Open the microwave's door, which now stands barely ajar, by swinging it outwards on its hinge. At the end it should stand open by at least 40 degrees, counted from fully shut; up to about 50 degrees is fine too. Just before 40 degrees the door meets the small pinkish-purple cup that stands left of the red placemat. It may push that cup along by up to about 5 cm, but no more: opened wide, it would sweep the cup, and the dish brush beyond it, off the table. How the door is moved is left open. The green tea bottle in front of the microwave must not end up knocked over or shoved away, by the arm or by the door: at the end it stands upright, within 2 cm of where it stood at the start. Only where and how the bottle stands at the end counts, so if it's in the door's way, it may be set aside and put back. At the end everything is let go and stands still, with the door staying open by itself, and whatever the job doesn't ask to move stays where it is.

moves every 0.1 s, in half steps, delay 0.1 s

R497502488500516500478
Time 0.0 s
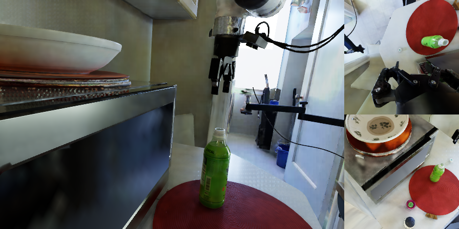C513 R539519412500600502444501417088e628409343

R496506474500532500478
R492510453500546500482
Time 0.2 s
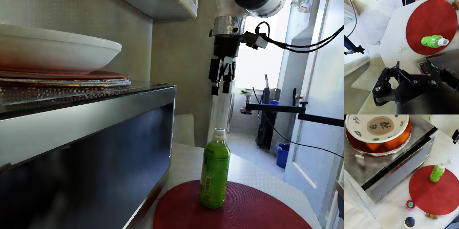C513 R539520412500600502440501420074e628409343

R489512436500552500492
R487512426501556502500
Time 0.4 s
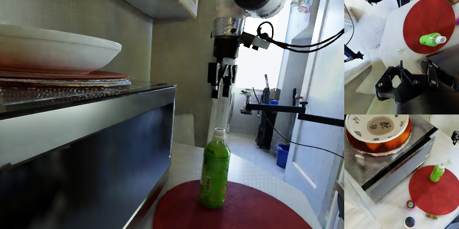C513 R538521408501600501431501428066e628409343

R487508423501558502500
R491506421501558502500
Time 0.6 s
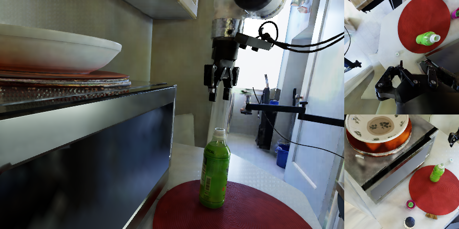C513 R536523402501600500421501439066e627409342

R494504422501558502500
R495504423502558503500
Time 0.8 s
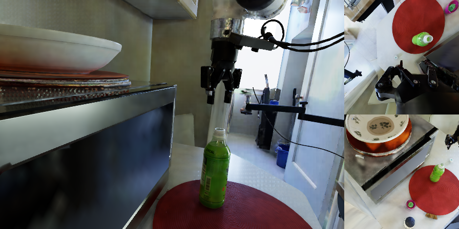C513 R535524397501600500413501450066e628409341

R495506423504558502500
R495506423504558502500
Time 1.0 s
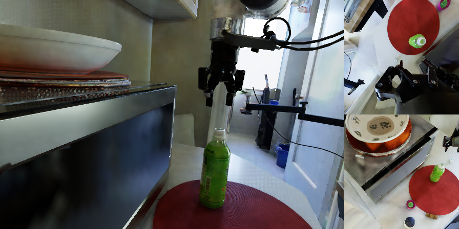C513 R534525391501600499407501463066e628408340

R495506428503554501500
R499502446503540501500
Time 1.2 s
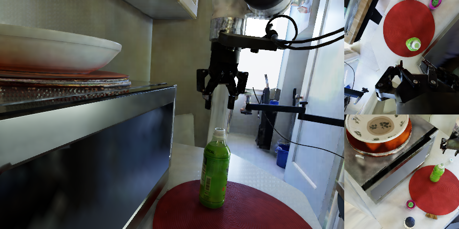C513 R533526385501600499403501476066e629408339

R501500457504536502500
R501498464504532502500
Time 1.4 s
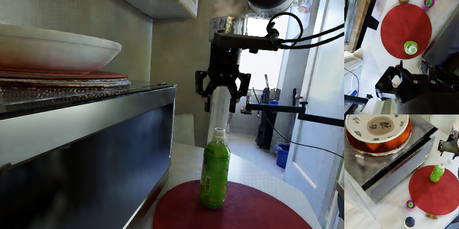C513 R533527382502600499401501483066e629408338

R502498466504530502500
R502496468502526503500
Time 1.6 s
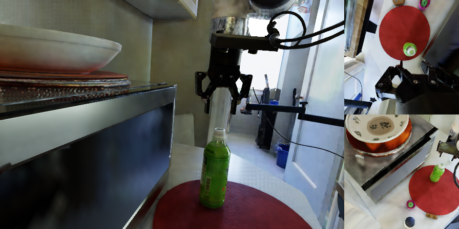C513 R532528380501600499400501491066e629408338

R502496473502520503500
R503496475501522502500
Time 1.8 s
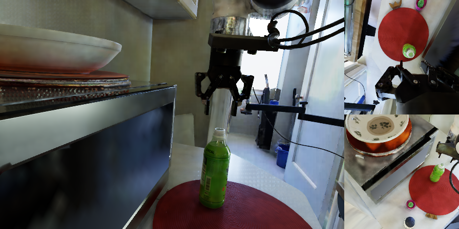C513 R532528378501600499400501497066e630408337

R501496476501526502500
R500494474501530502500
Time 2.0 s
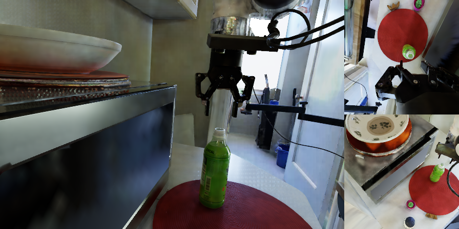C513 R532529376501600499400501503066e630408337

R500494474501530502500
R502494480501522502500
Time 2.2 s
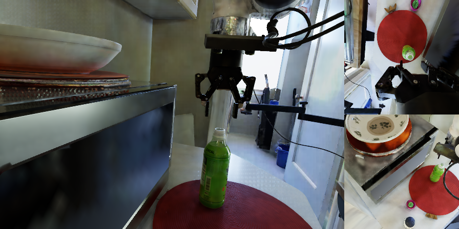C513 R532529375501600499400501508066e630408337

R503494486501514502500
R504492491501508502500
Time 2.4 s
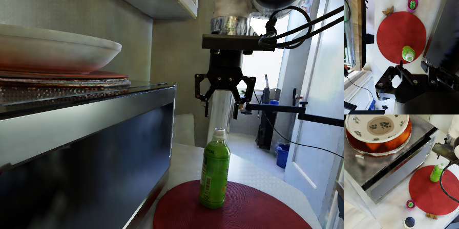C513 R532529374501600499401502513066e629408337

R505492492502506503500
R505492492
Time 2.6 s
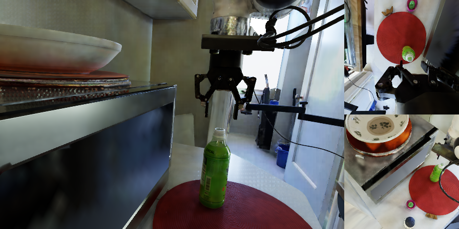C513 R532529374501600499401501514066e630408336

R505492492
R505492492
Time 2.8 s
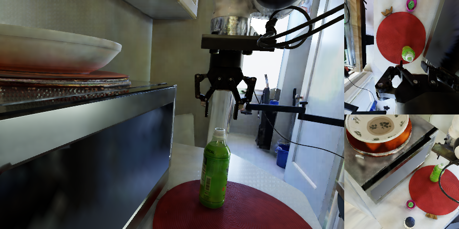C513 R532529374501600499401501515066e630408336

R503494493
R501496497
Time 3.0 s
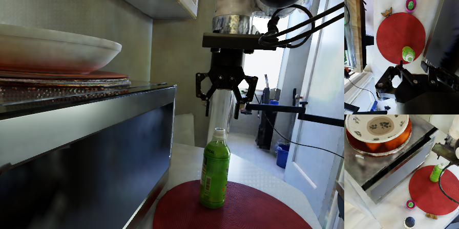C513 R532528373500600500401500516066e631407336

hold
hold
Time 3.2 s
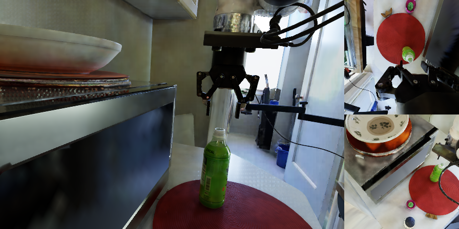C513 R532528373500600500401500516066e632407336

hold
hold
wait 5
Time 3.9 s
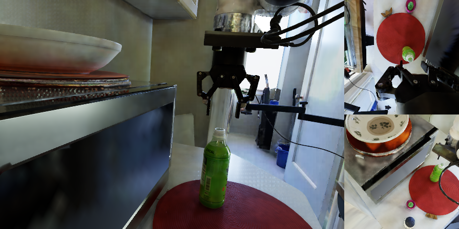C513 R532528373500600500401500516066e632407336

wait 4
R498524504
R498546504
R498560504
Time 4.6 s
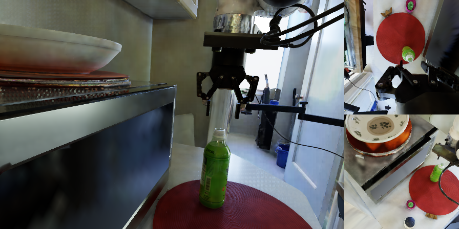C513 R532529373499600500401499516066e630408336

R501568502
R501558502
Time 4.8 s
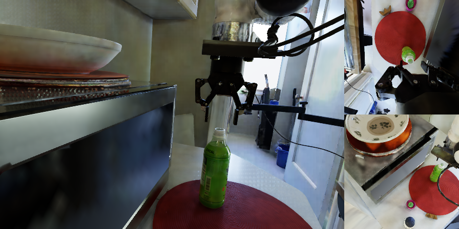C513 R532534373500600500401500516066e628408337

R502546503
R502530503
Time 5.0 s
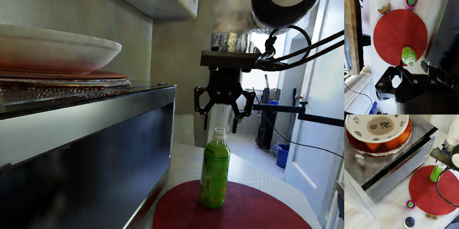C513 R532539373500600500401500516066e625409338

R504518502
R504508502500500500460
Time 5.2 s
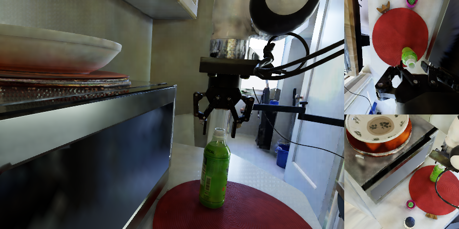C513 R531540373500600500401500516066e624409338

R504502502500500500460
R504500502500500500460
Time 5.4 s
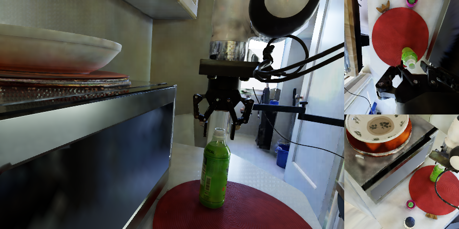C513 R531541373500600500401500516052e624410338

R504500502500500500460
R504500502500500500460
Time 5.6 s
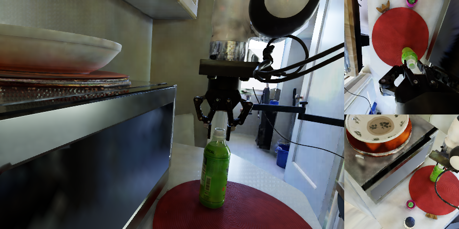C513 R531541373500600500401500516033e624410338

R504500502500500500467
R506502501500500500469
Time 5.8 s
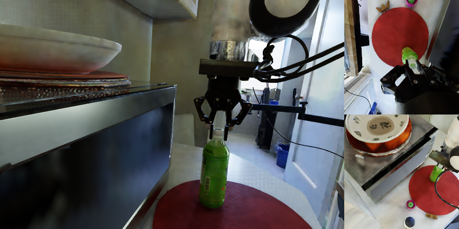C513 R531541373500600500401500516031e624410338

R506502501500500500469
R506502501500500500469
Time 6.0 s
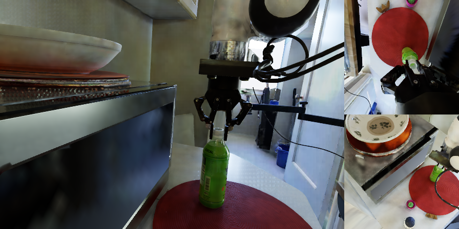C513 R532541373500600500401500516031e624409338

R506502501
R506500501
R504500500
R503502501
R503486501
R504470502
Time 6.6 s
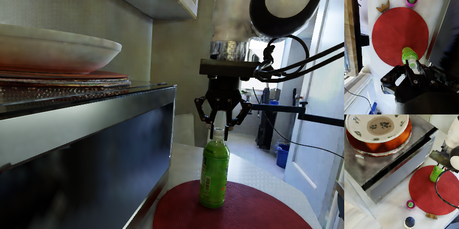C513 R532541373500600500401500516031e624409338

R514460522500506500490
R523450540499512498490
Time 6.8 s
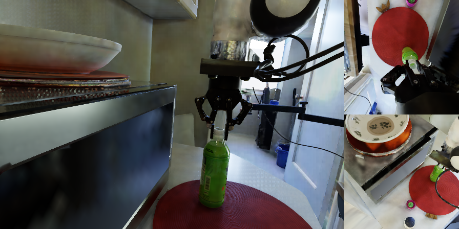C513 R532540374500600500401500516031e624409338

R533460553499516498490
R536472551498516497490
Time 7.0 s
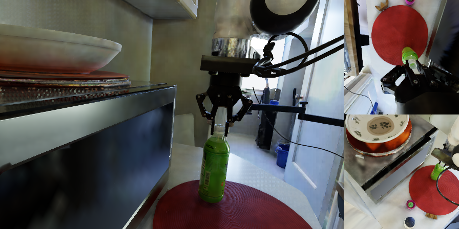C513 R534538379499600501402499520030e626409339

R533484541498514497490
R528490530498512497490
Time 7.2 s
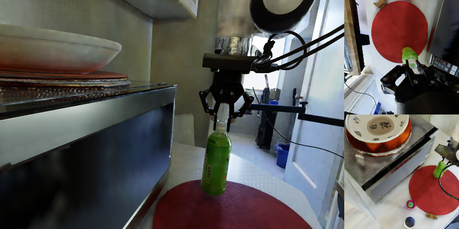C513 R536538383499600501403499525030e627409339

R519490519498508497490
R511494510498506497490
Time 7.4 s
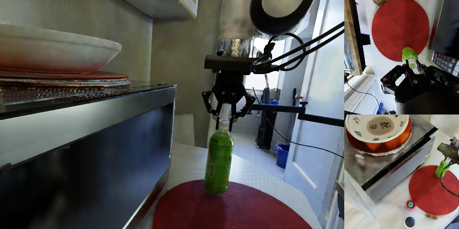C513 R538538386499600501404499527030e627409340

R505496504
R503502501
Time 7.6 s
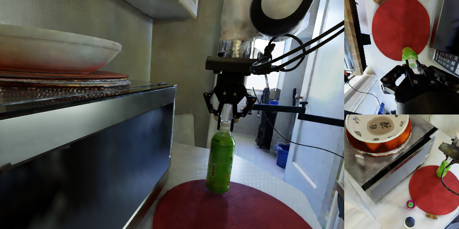C513 R539538386500600501404499528030e628409340

R500502500
R496506500
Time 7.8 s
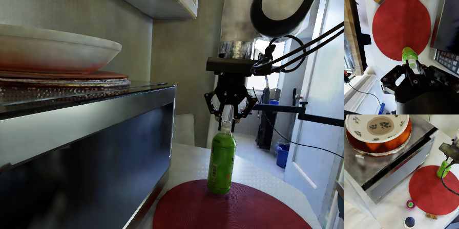C513 R540539386500600500404500528030e628409340

R492508503
R489510502
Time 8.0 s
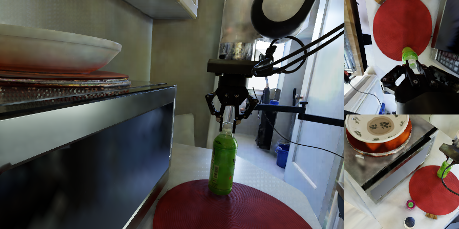C513 R540540386501600500404501528030e627409340

R488506503
R488502503
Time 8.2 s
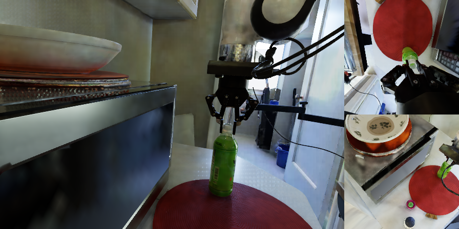C513 R541541386501600500404501528030e627409340

R488498503
R488498503
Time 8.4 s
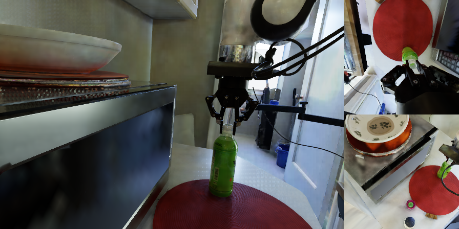C513 R541541386501600500404501528030e627409340

R488498503
R488498503
R488500503
R489500502
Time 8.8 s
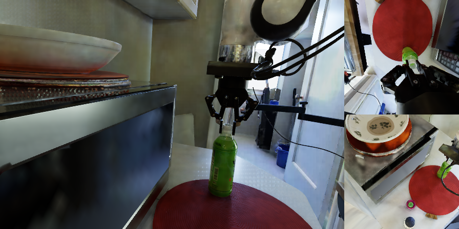C513 R540541386501600500404500528030e627409340

R491500501
R494500499
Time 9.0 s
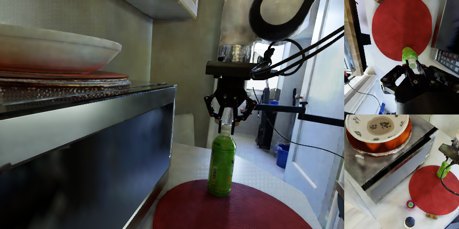C513 R539541387500600500404500528030e626409341

R498500497
R500500496
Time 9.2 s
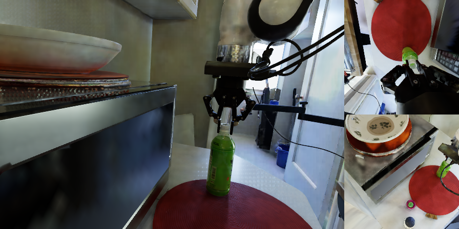C513 R539541387500600500404500528030e626409341

R501500494
R501500494
R501500494
R501500494
R501500494
R501500494
R501500494
R502500496
R502500496
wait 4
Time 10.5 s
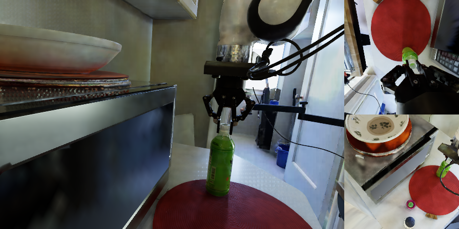C513 R539541387500600500404500529030e626409341

R503500498500500500524
R503500498500500500524
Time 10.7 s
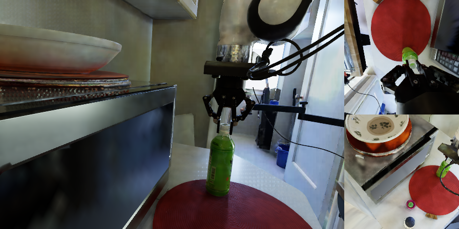C513 R539541387500600500404500529030e626409341

R503500498500500500524
R502498499500500500515
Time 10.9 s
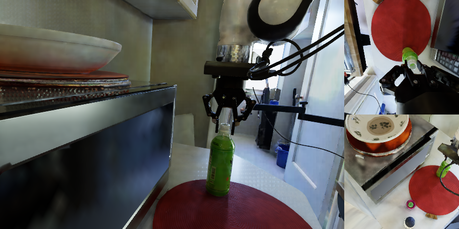C513 R539541386500600500404500529043e626409341

R501496502500500500506
R499496503
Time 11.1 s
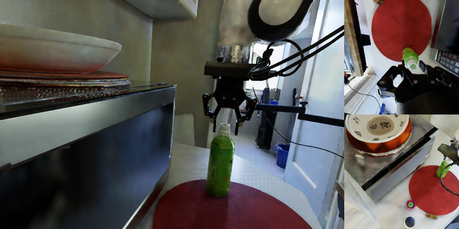C513 R539541386501600500404501529053e626409341

R499496503
R499496503
R499496503
R499496503
R499496503
R499496503
R499470503
R499446503
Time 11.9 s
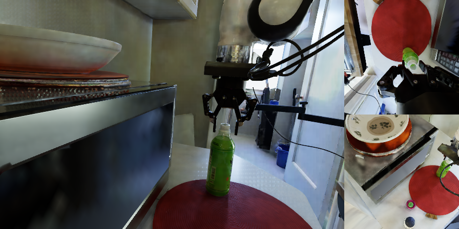C513 R539541386501600500404501529053e626409340

R497404502
R494374501
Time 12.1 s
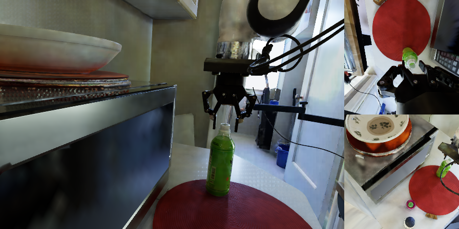C513 R539538386501600499404501529053e627409340

R473360498
R452360495
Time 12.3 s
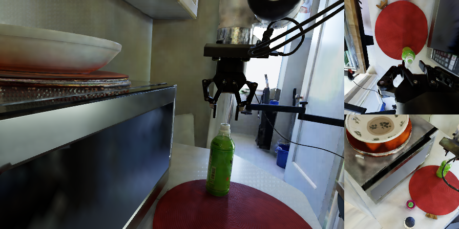C513 R537525387501600499404501529053e632407338

R423376489
R400396487
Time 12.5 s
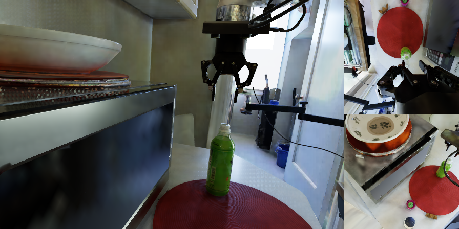C513 R535517386500600499404500528053e634407337

R391430488
R387460493
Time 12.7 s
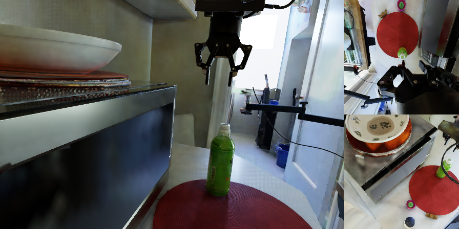C513 R527505384499600500404499528053e633407336

R387482497
R390506500
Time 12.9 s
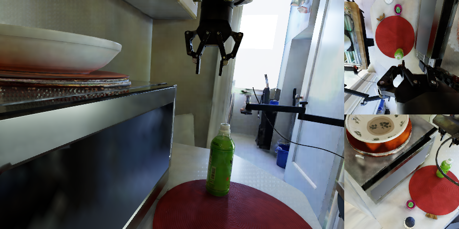C513 R520502383499600500404499528053e629408337

R395520502
R407526502
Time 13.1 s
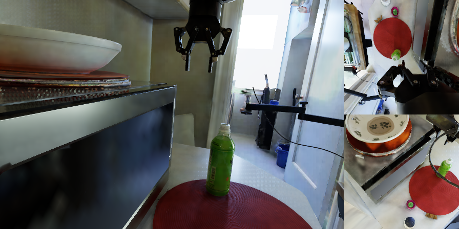C513 R513502382499600500404499528053e623410339

R419526503
R431522503
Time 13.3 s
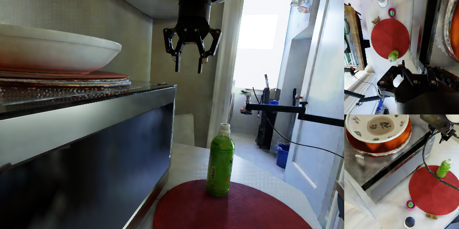C513 R508503382500600500404500528053e618412340

R446522503
R455524504
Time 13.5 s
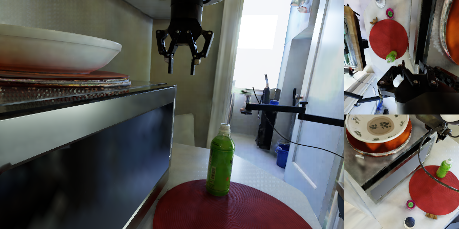C513 R504504382500600500404500528053e615413341

R464526503
R469526503
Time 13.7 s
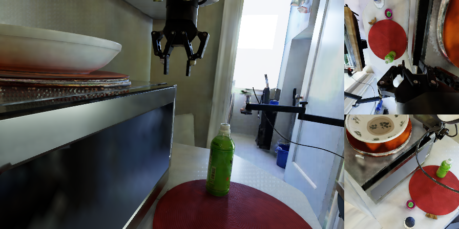C513 R503505382500600500404500528053e613414342

R471524502
R469524500
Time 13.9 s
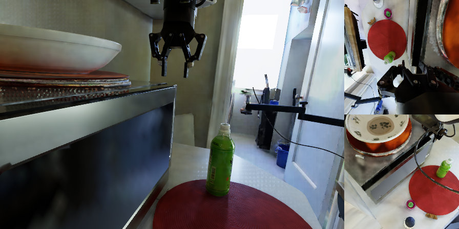C513 R501506382500600500404500528053e612415342

R471524502
R475520501
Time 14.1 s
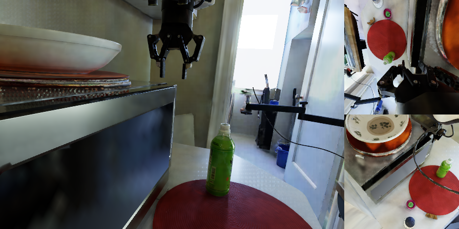C513 R500507382501600500404501528053e611415342

R479518504
R482514504
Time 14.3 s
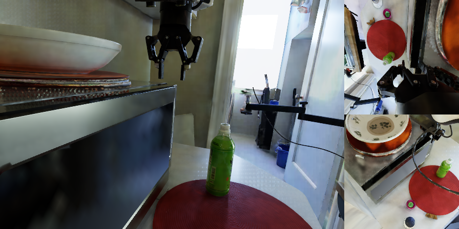C513 R500508382501600500404501528053e610415343

R483512503
R483512503
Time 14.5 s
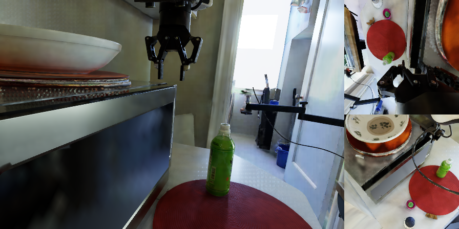C513 R500508382501600500404501528053e610416343

R485512502
R485512502
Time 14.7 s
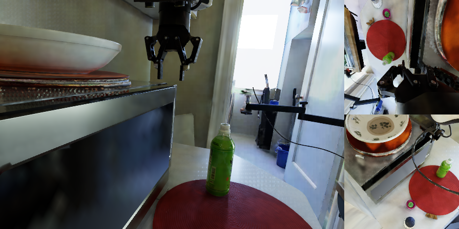C513 R499508382501600500404501528053e610416343

R489510502
R492504503
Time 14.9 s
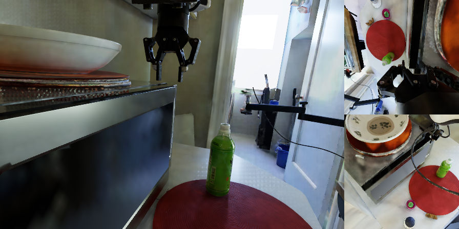C513 R499509382501600499404501528053e609416343

R495500503
R498498504
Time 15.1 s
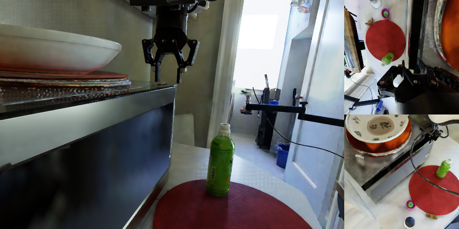C513 R498509382501600499404501529053e608417343

hold
hold
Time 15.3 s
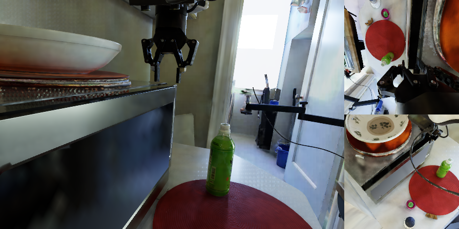C513 R498509382501600499404501529053e608417343

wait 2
R501506502
R503514501
R504522500
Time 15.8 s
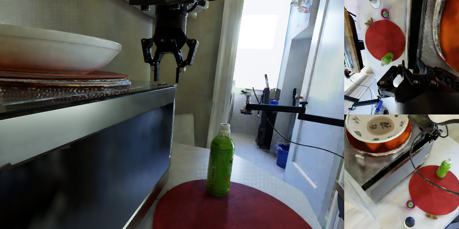C513 R497509382501600500404501529053e608417343

R507530500
R512532497
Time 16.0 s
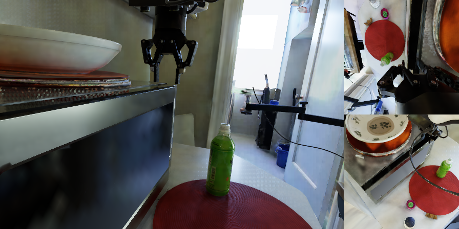C513 R497511382500600500404501529053e607417343

R517532497
R523528495
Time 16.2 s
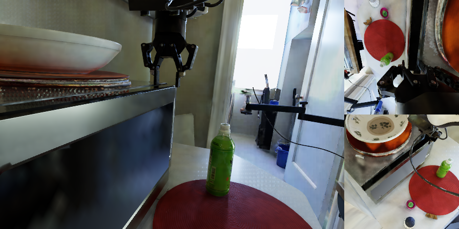C513 R498513382501600500404501529053e607417343

R526526493
R534524491501506502500
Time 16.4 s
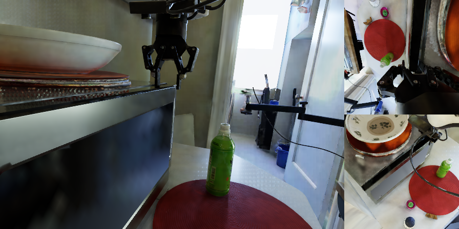C513 R498514382501600500404501529053e607417343

R544516487501510502500
R568506477501518502500
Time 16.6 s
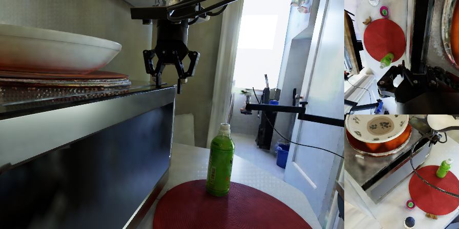C513 R500517382501600500405501531053e608417343

R589496466501522502500
R589494466500520500500
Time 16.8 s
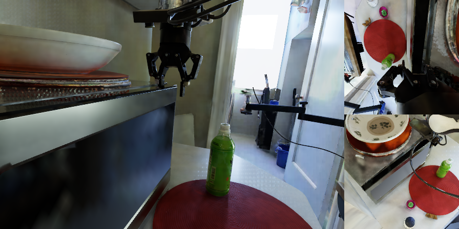C513 R502517381501600500406501534053e610416343

R598492458500520500500
R602492453501522502500
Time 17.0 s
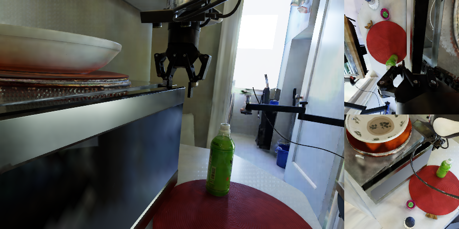C513 R508517378501600499409501541053e615413341

R608494447501526502500
R611496440501526502500
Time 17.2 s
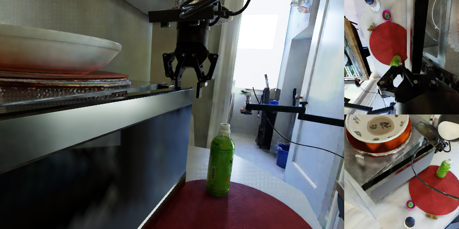C513 R514517375501600499411501547053e620411339

R614496436501526502500
R612496435501526502500
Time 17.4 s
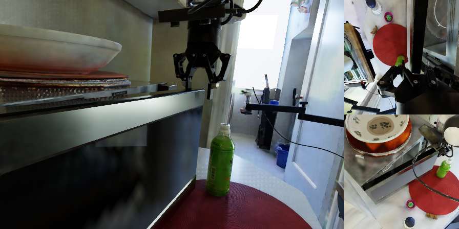C513 R519517373501600499414502551053e624409337

R589496450502520503500
R586496444502520503500
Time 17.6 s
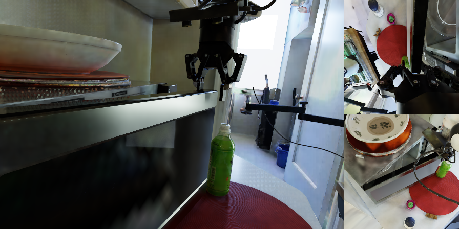C513 R525517369502600499418502557053e630408335

R585498440502522503500
R590500432501524502500
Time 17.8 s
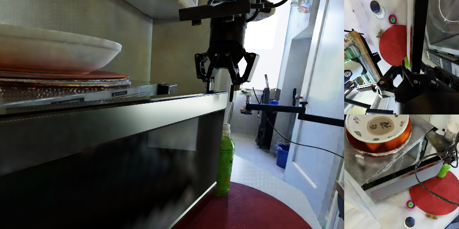C513 R530516366501600499421502561053e636407333

R593500423501524502500
R593498419502526503500
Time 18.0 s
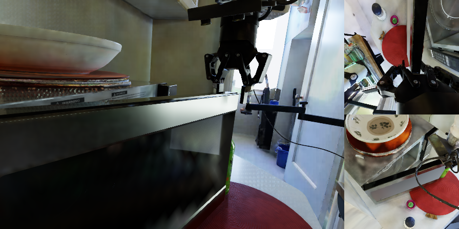C513 R535516362502600499425502566053e641406331

R591498420502526503500
R588498417502526503500
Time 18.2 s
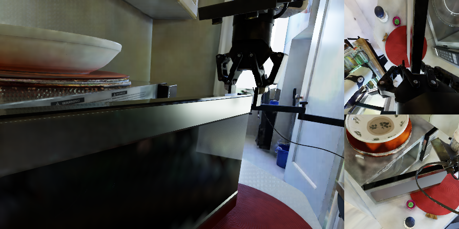C513 R541516355502600499431502572053e648406329

R583500422502524503500
R576500429502522503500
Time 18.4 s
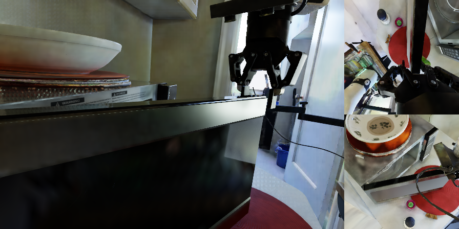C513 R545516351501600499434502576053e653406327

R566500440501518502500
R558500450501516502500
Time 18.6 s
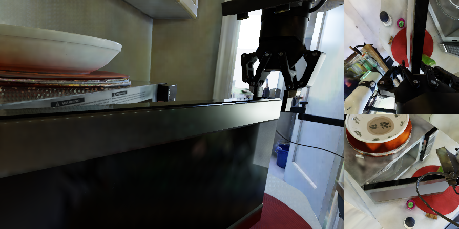C513 R549516346501600499439501579053e658407325

R550502459503512501500
R544502465502510499500
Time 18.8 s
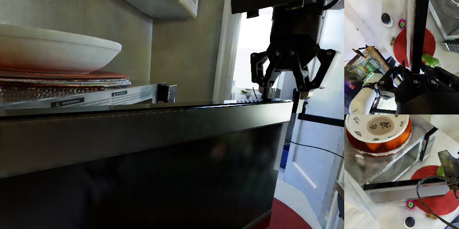C513 R552516342500600499443501582053e662407323

R539502471502508499500
R536502475502508499500
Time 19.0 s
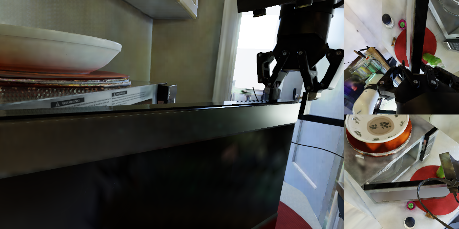C513 R553516340499600499444500583053e664408322

R535502476501506497500
R535502476501506497500
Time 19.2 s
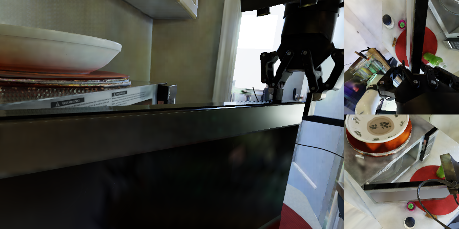C513 R554516339499600499445500584053e665408322

R536502475501506497500
R535502476502504496500
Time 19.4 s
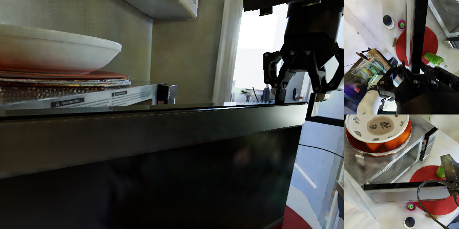C513 R554516338499600499447500585053e667408322

R533502482
R529502486
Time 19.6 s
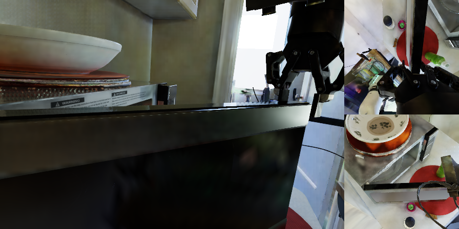C513 R555516336499600499448500585053e668409321

R527502490
R525502491
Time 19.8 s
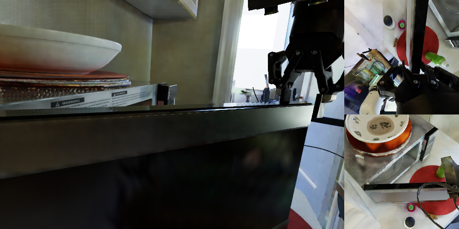C513 R555516336498600500448499585053e668409321

R525502491
R524502492
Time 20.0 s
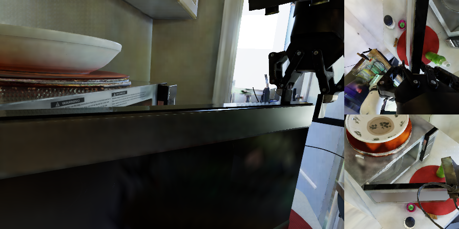C513 R556516336499600500448500585053e668409321

R517500497
R509500499
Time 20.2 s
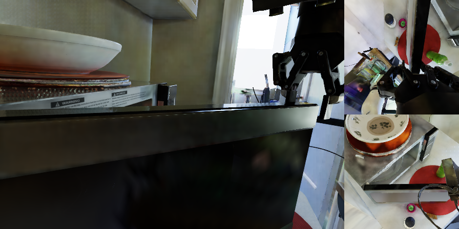C513 R558516335500600500448500585053e670409320

hold
hold
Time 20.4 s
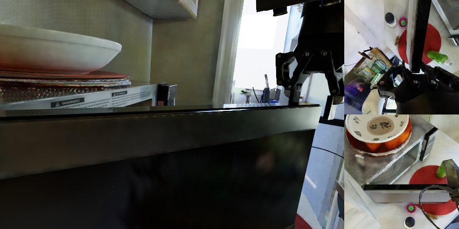C513 R559516335500600500448500585053e671410320

hold
R497500502
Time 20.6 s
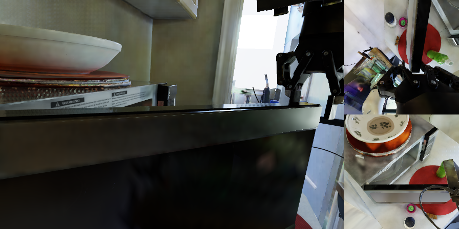C513 R559516335500600500448500585053e671410320

R497500502
R497500502
R497500502
R497500502
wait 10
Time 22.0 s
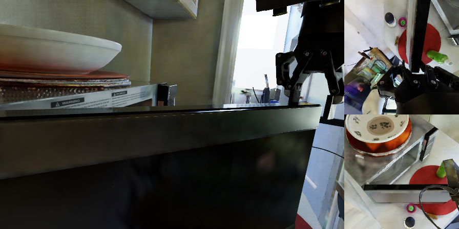C513 R559516335500600500448500585053e671410320

hold
hold
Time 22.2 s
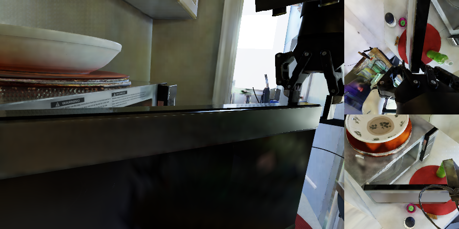C513 R558516335500600500448500585053e670410320

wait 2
R499472506500496500500
R496442509500492500500
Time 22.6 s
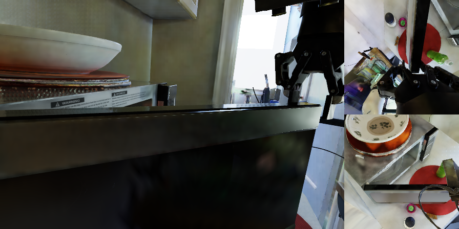C513 R558516335500600500448500585053e670410320

R487418536500486500500
R480406562501480502500
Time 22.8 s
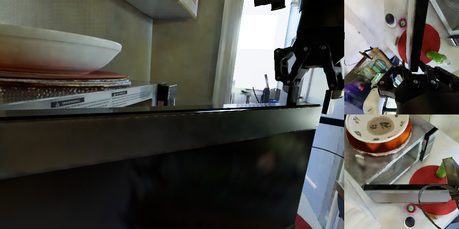C513 R557513335501600500447501585053e670410320

R477428588501480502512
R476458602500480500512
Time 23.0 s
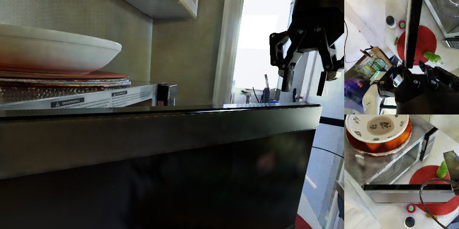C513 R555504340499600500443500582056e670410320

R478484596501482497509
R473504597501482494500
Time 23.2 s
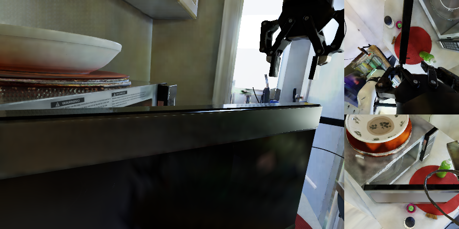C513 R553502347498600499440499580066e668409321

R470514596501480494500
R468516593502482496500
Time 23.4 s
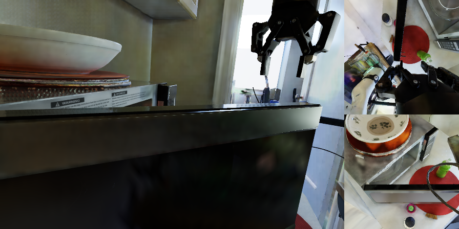C513 R551502353499600499437500578066e664408322

R464528593502482499500
R461538593503480501500
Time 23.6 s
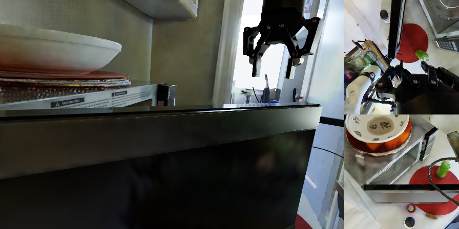C513 R550503359500600498435502576066e660407324

R462544587503480501500
R465556583504480500500
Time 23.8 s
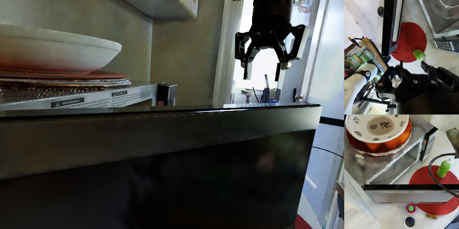C513 R548505364500600498433502574066e656406326

R465564580506480501500
R468566574506482501500
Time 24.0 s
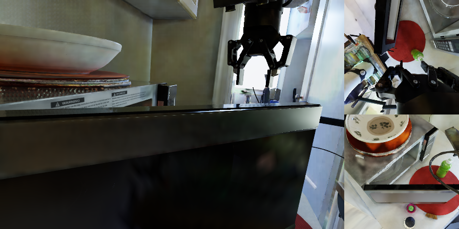C513 R545510370501600498430502571066e650406329

R471568570504482502500
R474562564504482502500
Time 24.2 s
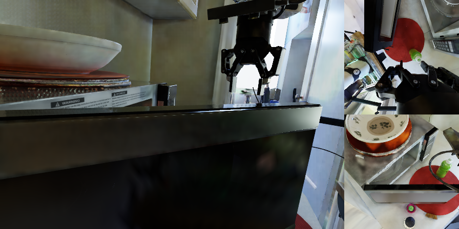C513 R544515374501600498427502569066e646406331

R475554558506484501500
R478544551506486501500
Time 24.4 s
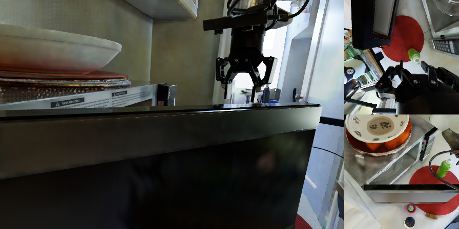C513 R542520378501600498425502567066e641406333

R481536542506488501500
R484528538506488501500
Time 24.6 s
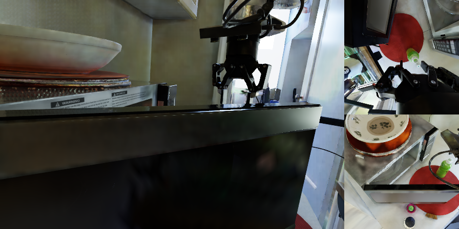C513 R541523380501600498424503565066e638406335

R488522533505488504500
R488518531505490504500
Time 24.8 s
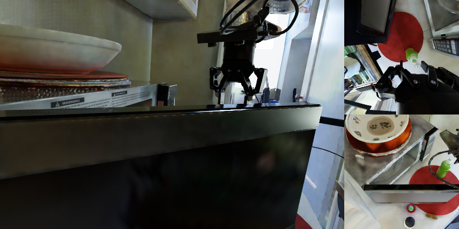C513 R540525382501600498423503564066e636407336

R492516529505490504500
R491516527504492502500
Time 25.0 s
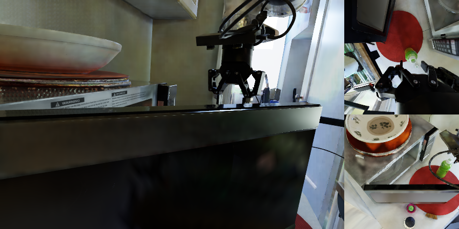C513 R540525383501600498423502563066e635407336

R491516527504492502500
R491514524504492502500
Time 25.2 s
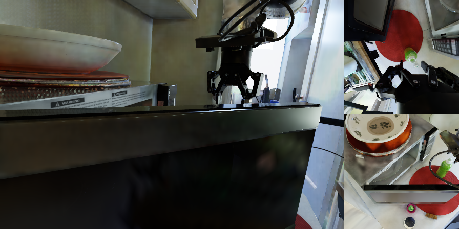C513 R540526384501600498422502563066e634407337

R491510520505492504500
R493506516505494504500
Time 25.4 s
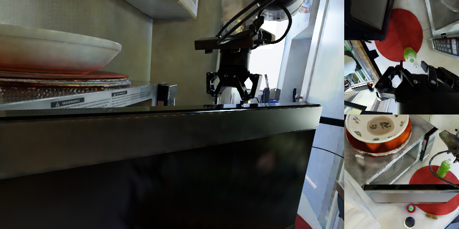C513 R539528385502600498422503562066e633407337

R494504513505494504500
R496502512504494502500
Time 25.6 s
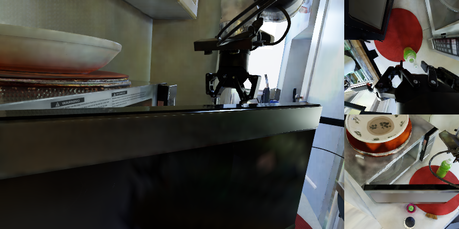C513 R539528385501600498422502562066e633407338

R496502512504494502500
R499502510504496502500
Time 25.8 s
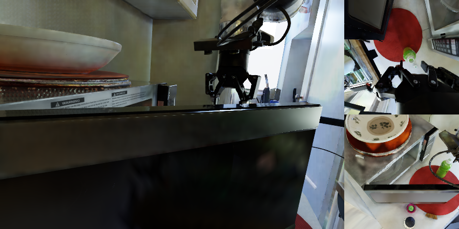C513 R539528386501600498421502562066e632407338

R500502507
hold
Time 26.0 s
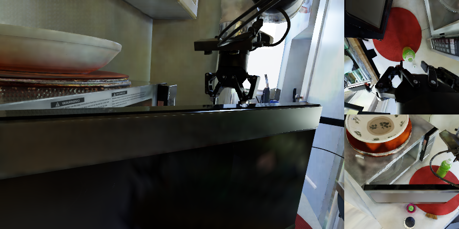C513 R539528387500600499421501561066e632407338

hold
R501502494
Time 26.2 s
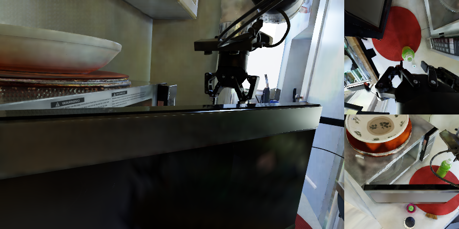C513 R538528387500600500420500560066e632407338

R502500496
R503500498
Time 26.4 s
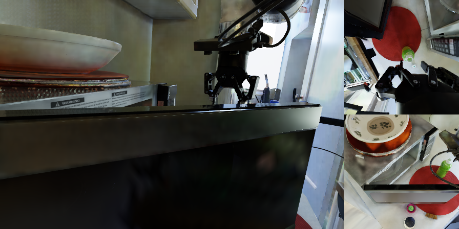C513 R538528387500600500420500560066e632407338

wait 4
R503520501
R505540504
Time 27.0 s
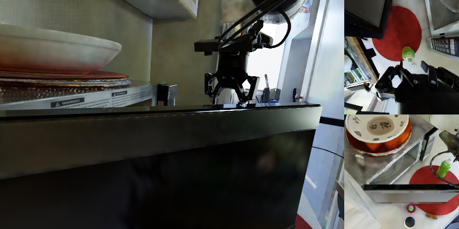C513 R539529387500600500420500560066e632407338

R505556504
R502566503
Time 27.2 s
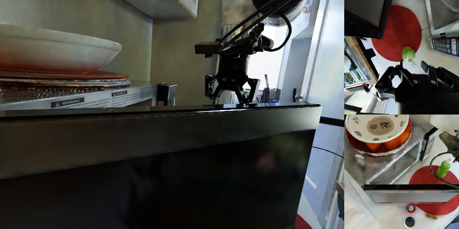C513 R539531387500600500420500560066e632408338

R499560503
R497550502
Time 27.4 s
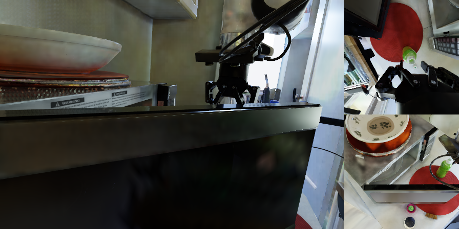C513 R540536387500600500420500560066e629408339

R497534502
R495522503
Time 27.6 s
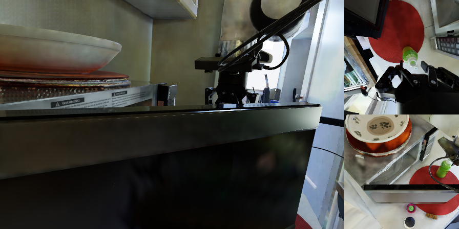C513 R540540387500600500420500560066e627409340

R496512500500500500460
R496506500498500501460
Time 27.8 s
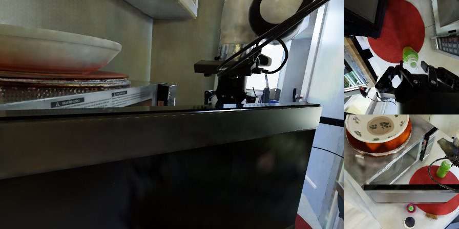C513 R540541387500600500420500560062e626409340

R496504500498500501460
R496504500497500499460
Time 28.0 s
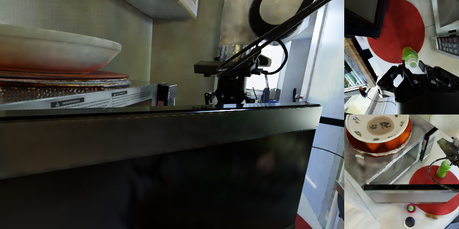C513 R540541387500600501420500560042e626409340

R497504499497500499460
R497504499497500499468
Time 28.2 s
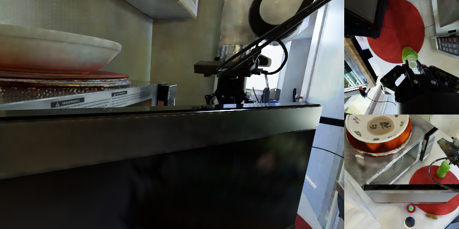C513 R539541387500600501420500560030e626409340

R497504499497500499471
R497504499497500499471
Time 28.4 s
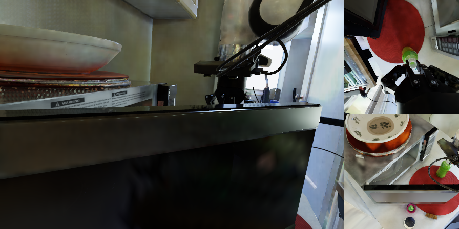C513 R539541387500600501420500560029e626409340

R497504499497500499471
R497504499
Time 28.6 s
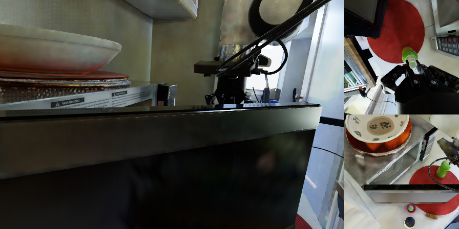C513 R539541387500600500420500560029e626409340

hold
hold
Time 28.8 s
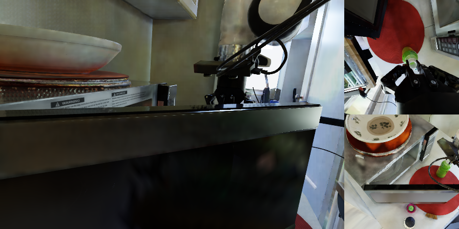C513 R539541387500600500420500560029e626409341

hold
R499488498
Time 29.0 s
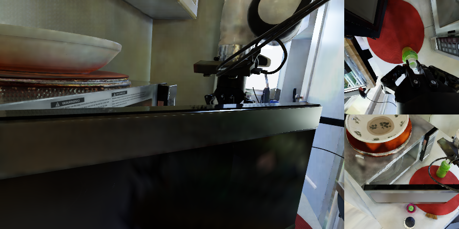C513 R539541387499600500420500560029e626409341

R501474497
R490464476
R481454455
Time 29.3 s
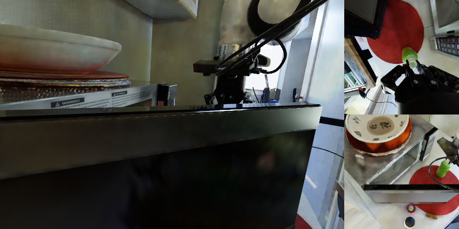C513 R538540387499600500420499560029e626409340

R483458454
R481466443
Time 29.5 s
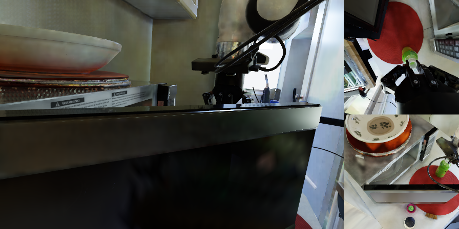C513 R537539386499600500419500559029e626409340

R485476446
R488482446501506497490
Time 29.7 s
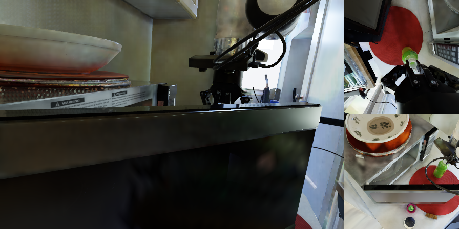C513 R534538381499600499419500558029e626409339

R490486450501506497490
R492486458501506497490
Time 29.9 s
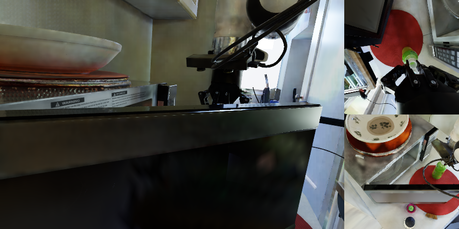C513 R533538379499600499419500558029e626409339

R497488469501506497490
R501492478501506497490
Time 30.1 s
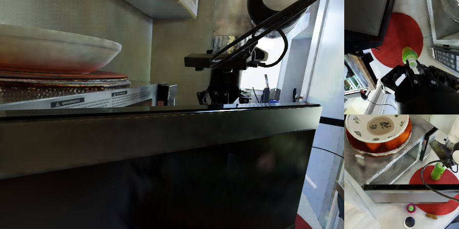C513 R532538376499600499418500558029e626409338

R503498482501506497490
R502504485501506497490
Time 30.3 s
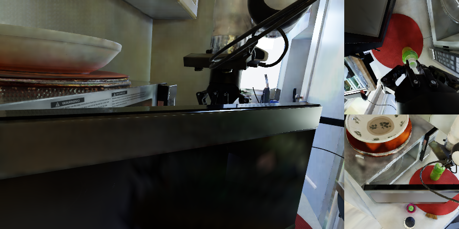C513 R532538375499600499418500558029e625409338

R502506485501506497490
R500506486502506499490
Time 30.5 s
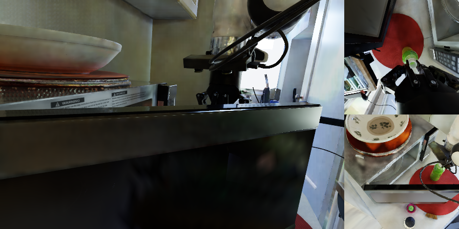C513 R532539375500600499418501558028e625409338

R500504488502506499490
R498500489503506501490
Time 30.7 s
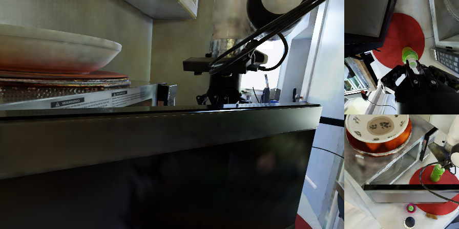C513 R532540374501600499418501558028e624409339

R496496490503506501490
R497496492503506501490
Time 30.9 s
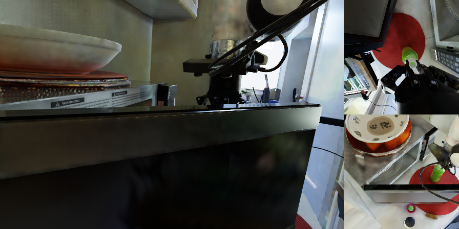C513 R532540374501600499418502558028e624409339

R497496492503506501490
R497496492503506501490
R497496492503506501490
R497496492
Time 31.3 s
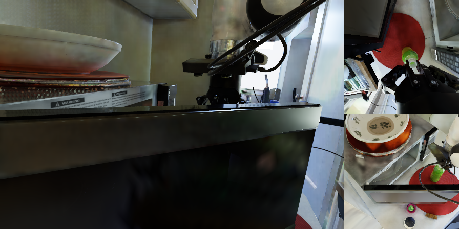C513 R532540374501600499419501559028e624409339

R499496494
R501496497
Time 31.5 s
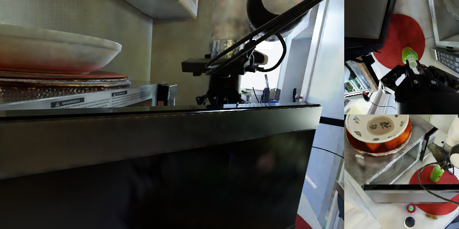C513 R532540373501600499420501560028e624409338

R502496503
R504496507
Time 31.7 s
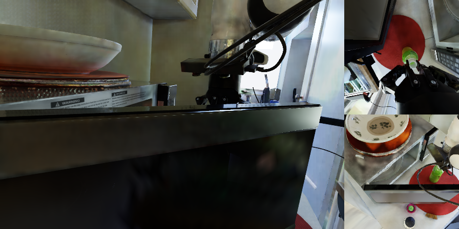C513 R531540373501600499420501560028e624409338

R504496507
R503496505
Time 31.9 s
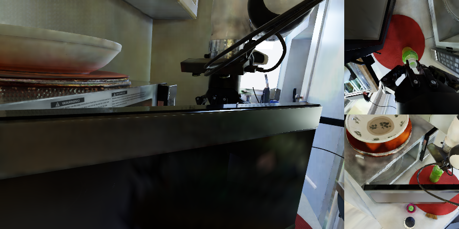C513 R531540373501600500420501560028e624409338

R505496504
R505496504
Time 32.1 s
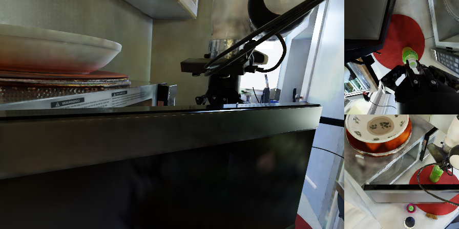C513 R532540373501600500420501560028e624409338

R505496504
R504496502
R504496502
hold
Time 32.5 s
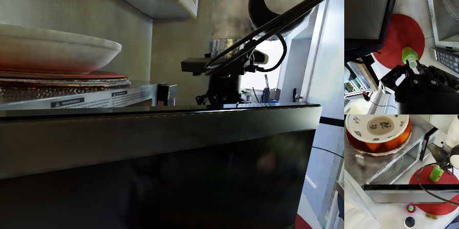C513 R532540373501600500420501560028e624409338

hold
hold
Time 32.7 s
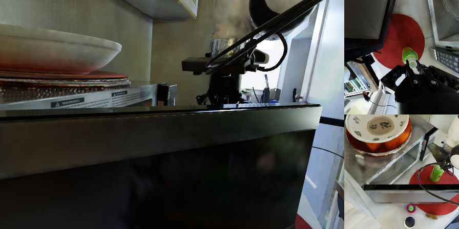C513 R532540373501600500420500560028e624409338

hold
R500506500
R500508500
R498508501500500500525
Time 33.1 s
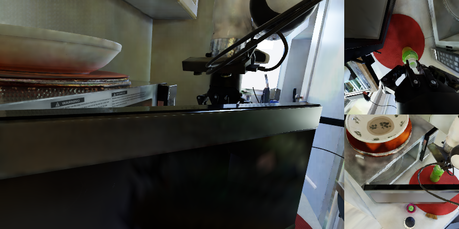C513 R532540373501600500420501560028e625409338

R498506501500500500525
R497506502500500500525
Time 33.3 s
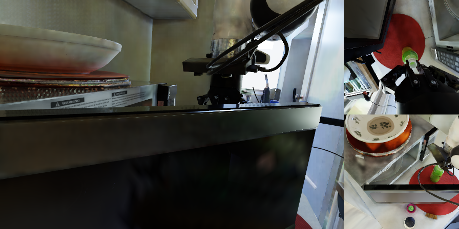C513 R532540373501600500420501560032e625409338

R496506500500500500517
R496506500500500500508
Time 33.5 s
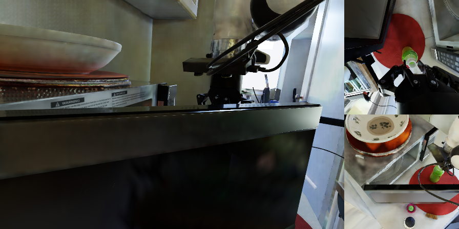C513 R532540373501600500420501560054e625409338

R496506500
R496506500
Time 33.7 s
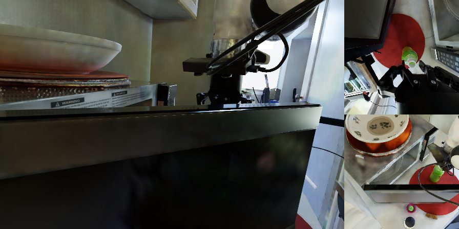C513 R532540373500600500420500560054e625409338

R497504499
R497504499
R497504499
R497502499
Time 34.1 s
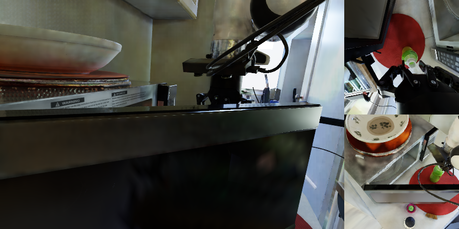C513 R532540373501600500420500560054e624409338

R497502499
R496480500500500500508
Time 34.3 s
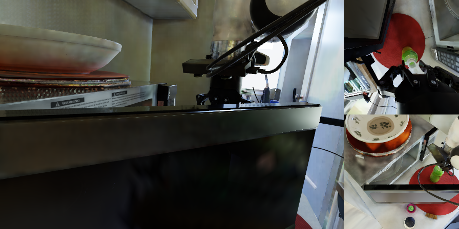C513 R532541373501600500420501560054e624409338

R496458500500500500508
R498424501500500500514
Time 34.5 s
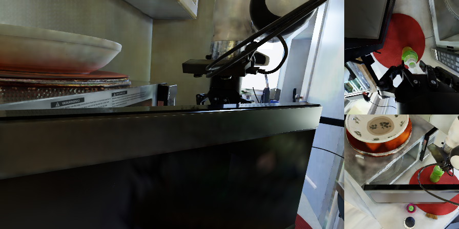C513 R531540374500600500420500560062e624409338

R503394498500500500508
R511378495499500498524
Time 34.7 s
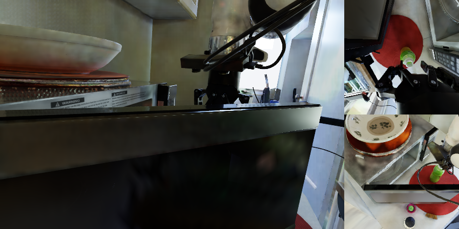C513 R530535374499600501420499560071e626409338

R515372493498500497517
R518406491498500497514
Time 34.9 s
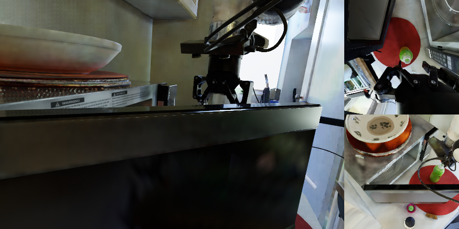C513 R530529374498600501420498560078e629408337

R518442491498500497505
R518472491
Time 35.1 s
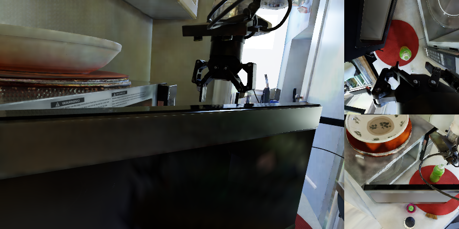C513 R530521374497600501420497560088e633407335

R518488491499500494500
R518492491497500492500
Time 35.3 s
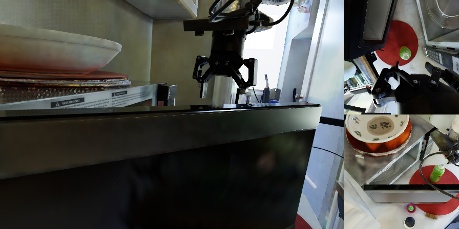C513 R530520374497600501420497560088e634407335

R516492492499500494500
R513490494
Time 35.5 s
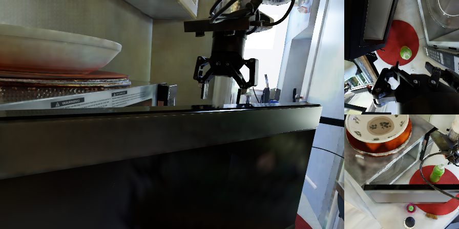C513 R531521374499600500420499560088e634407335

R507488496
R502490496
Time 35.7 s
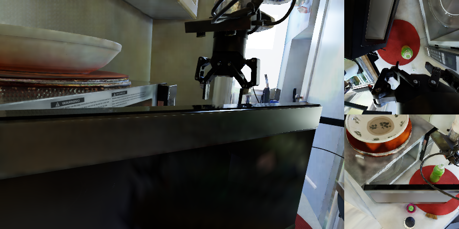C513 R532520374500600500420500560088e635407335

R501494497
hold
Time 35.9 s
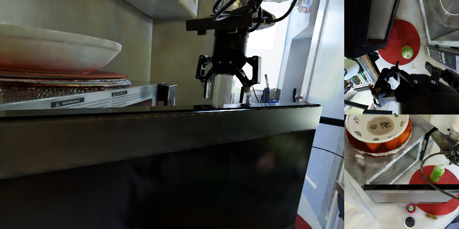C513 R532519374500600500420500560088e635407335

hold
hold
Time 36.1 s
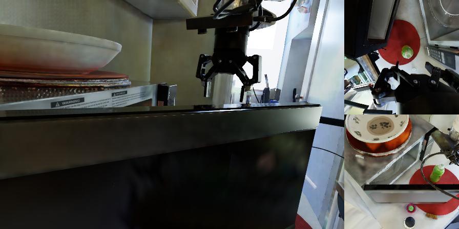C513 R532519373500600500420500560088e636407334

hold
hold
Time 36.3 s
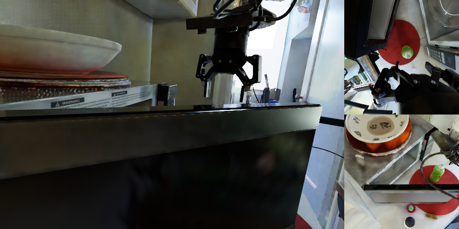C513 R532519373500600500420500560088e636407334

hold
hold
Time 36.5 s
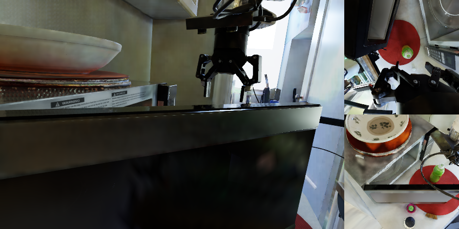C513 R532519373500600500420500560088e636407334

hold
hold
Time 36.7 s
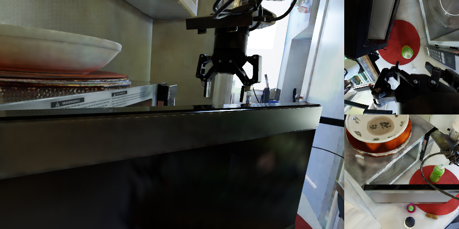C513 R532519373500600500420500560088e636407334

hold
hold
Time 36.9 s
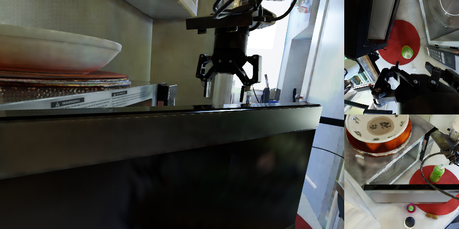C513 R532519373500600500420500560088e636407334

hold
hold
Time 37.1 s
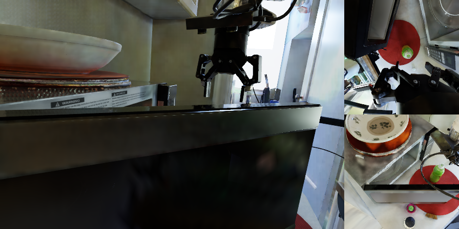C513 R532519373500600500420500560088e636407334

done
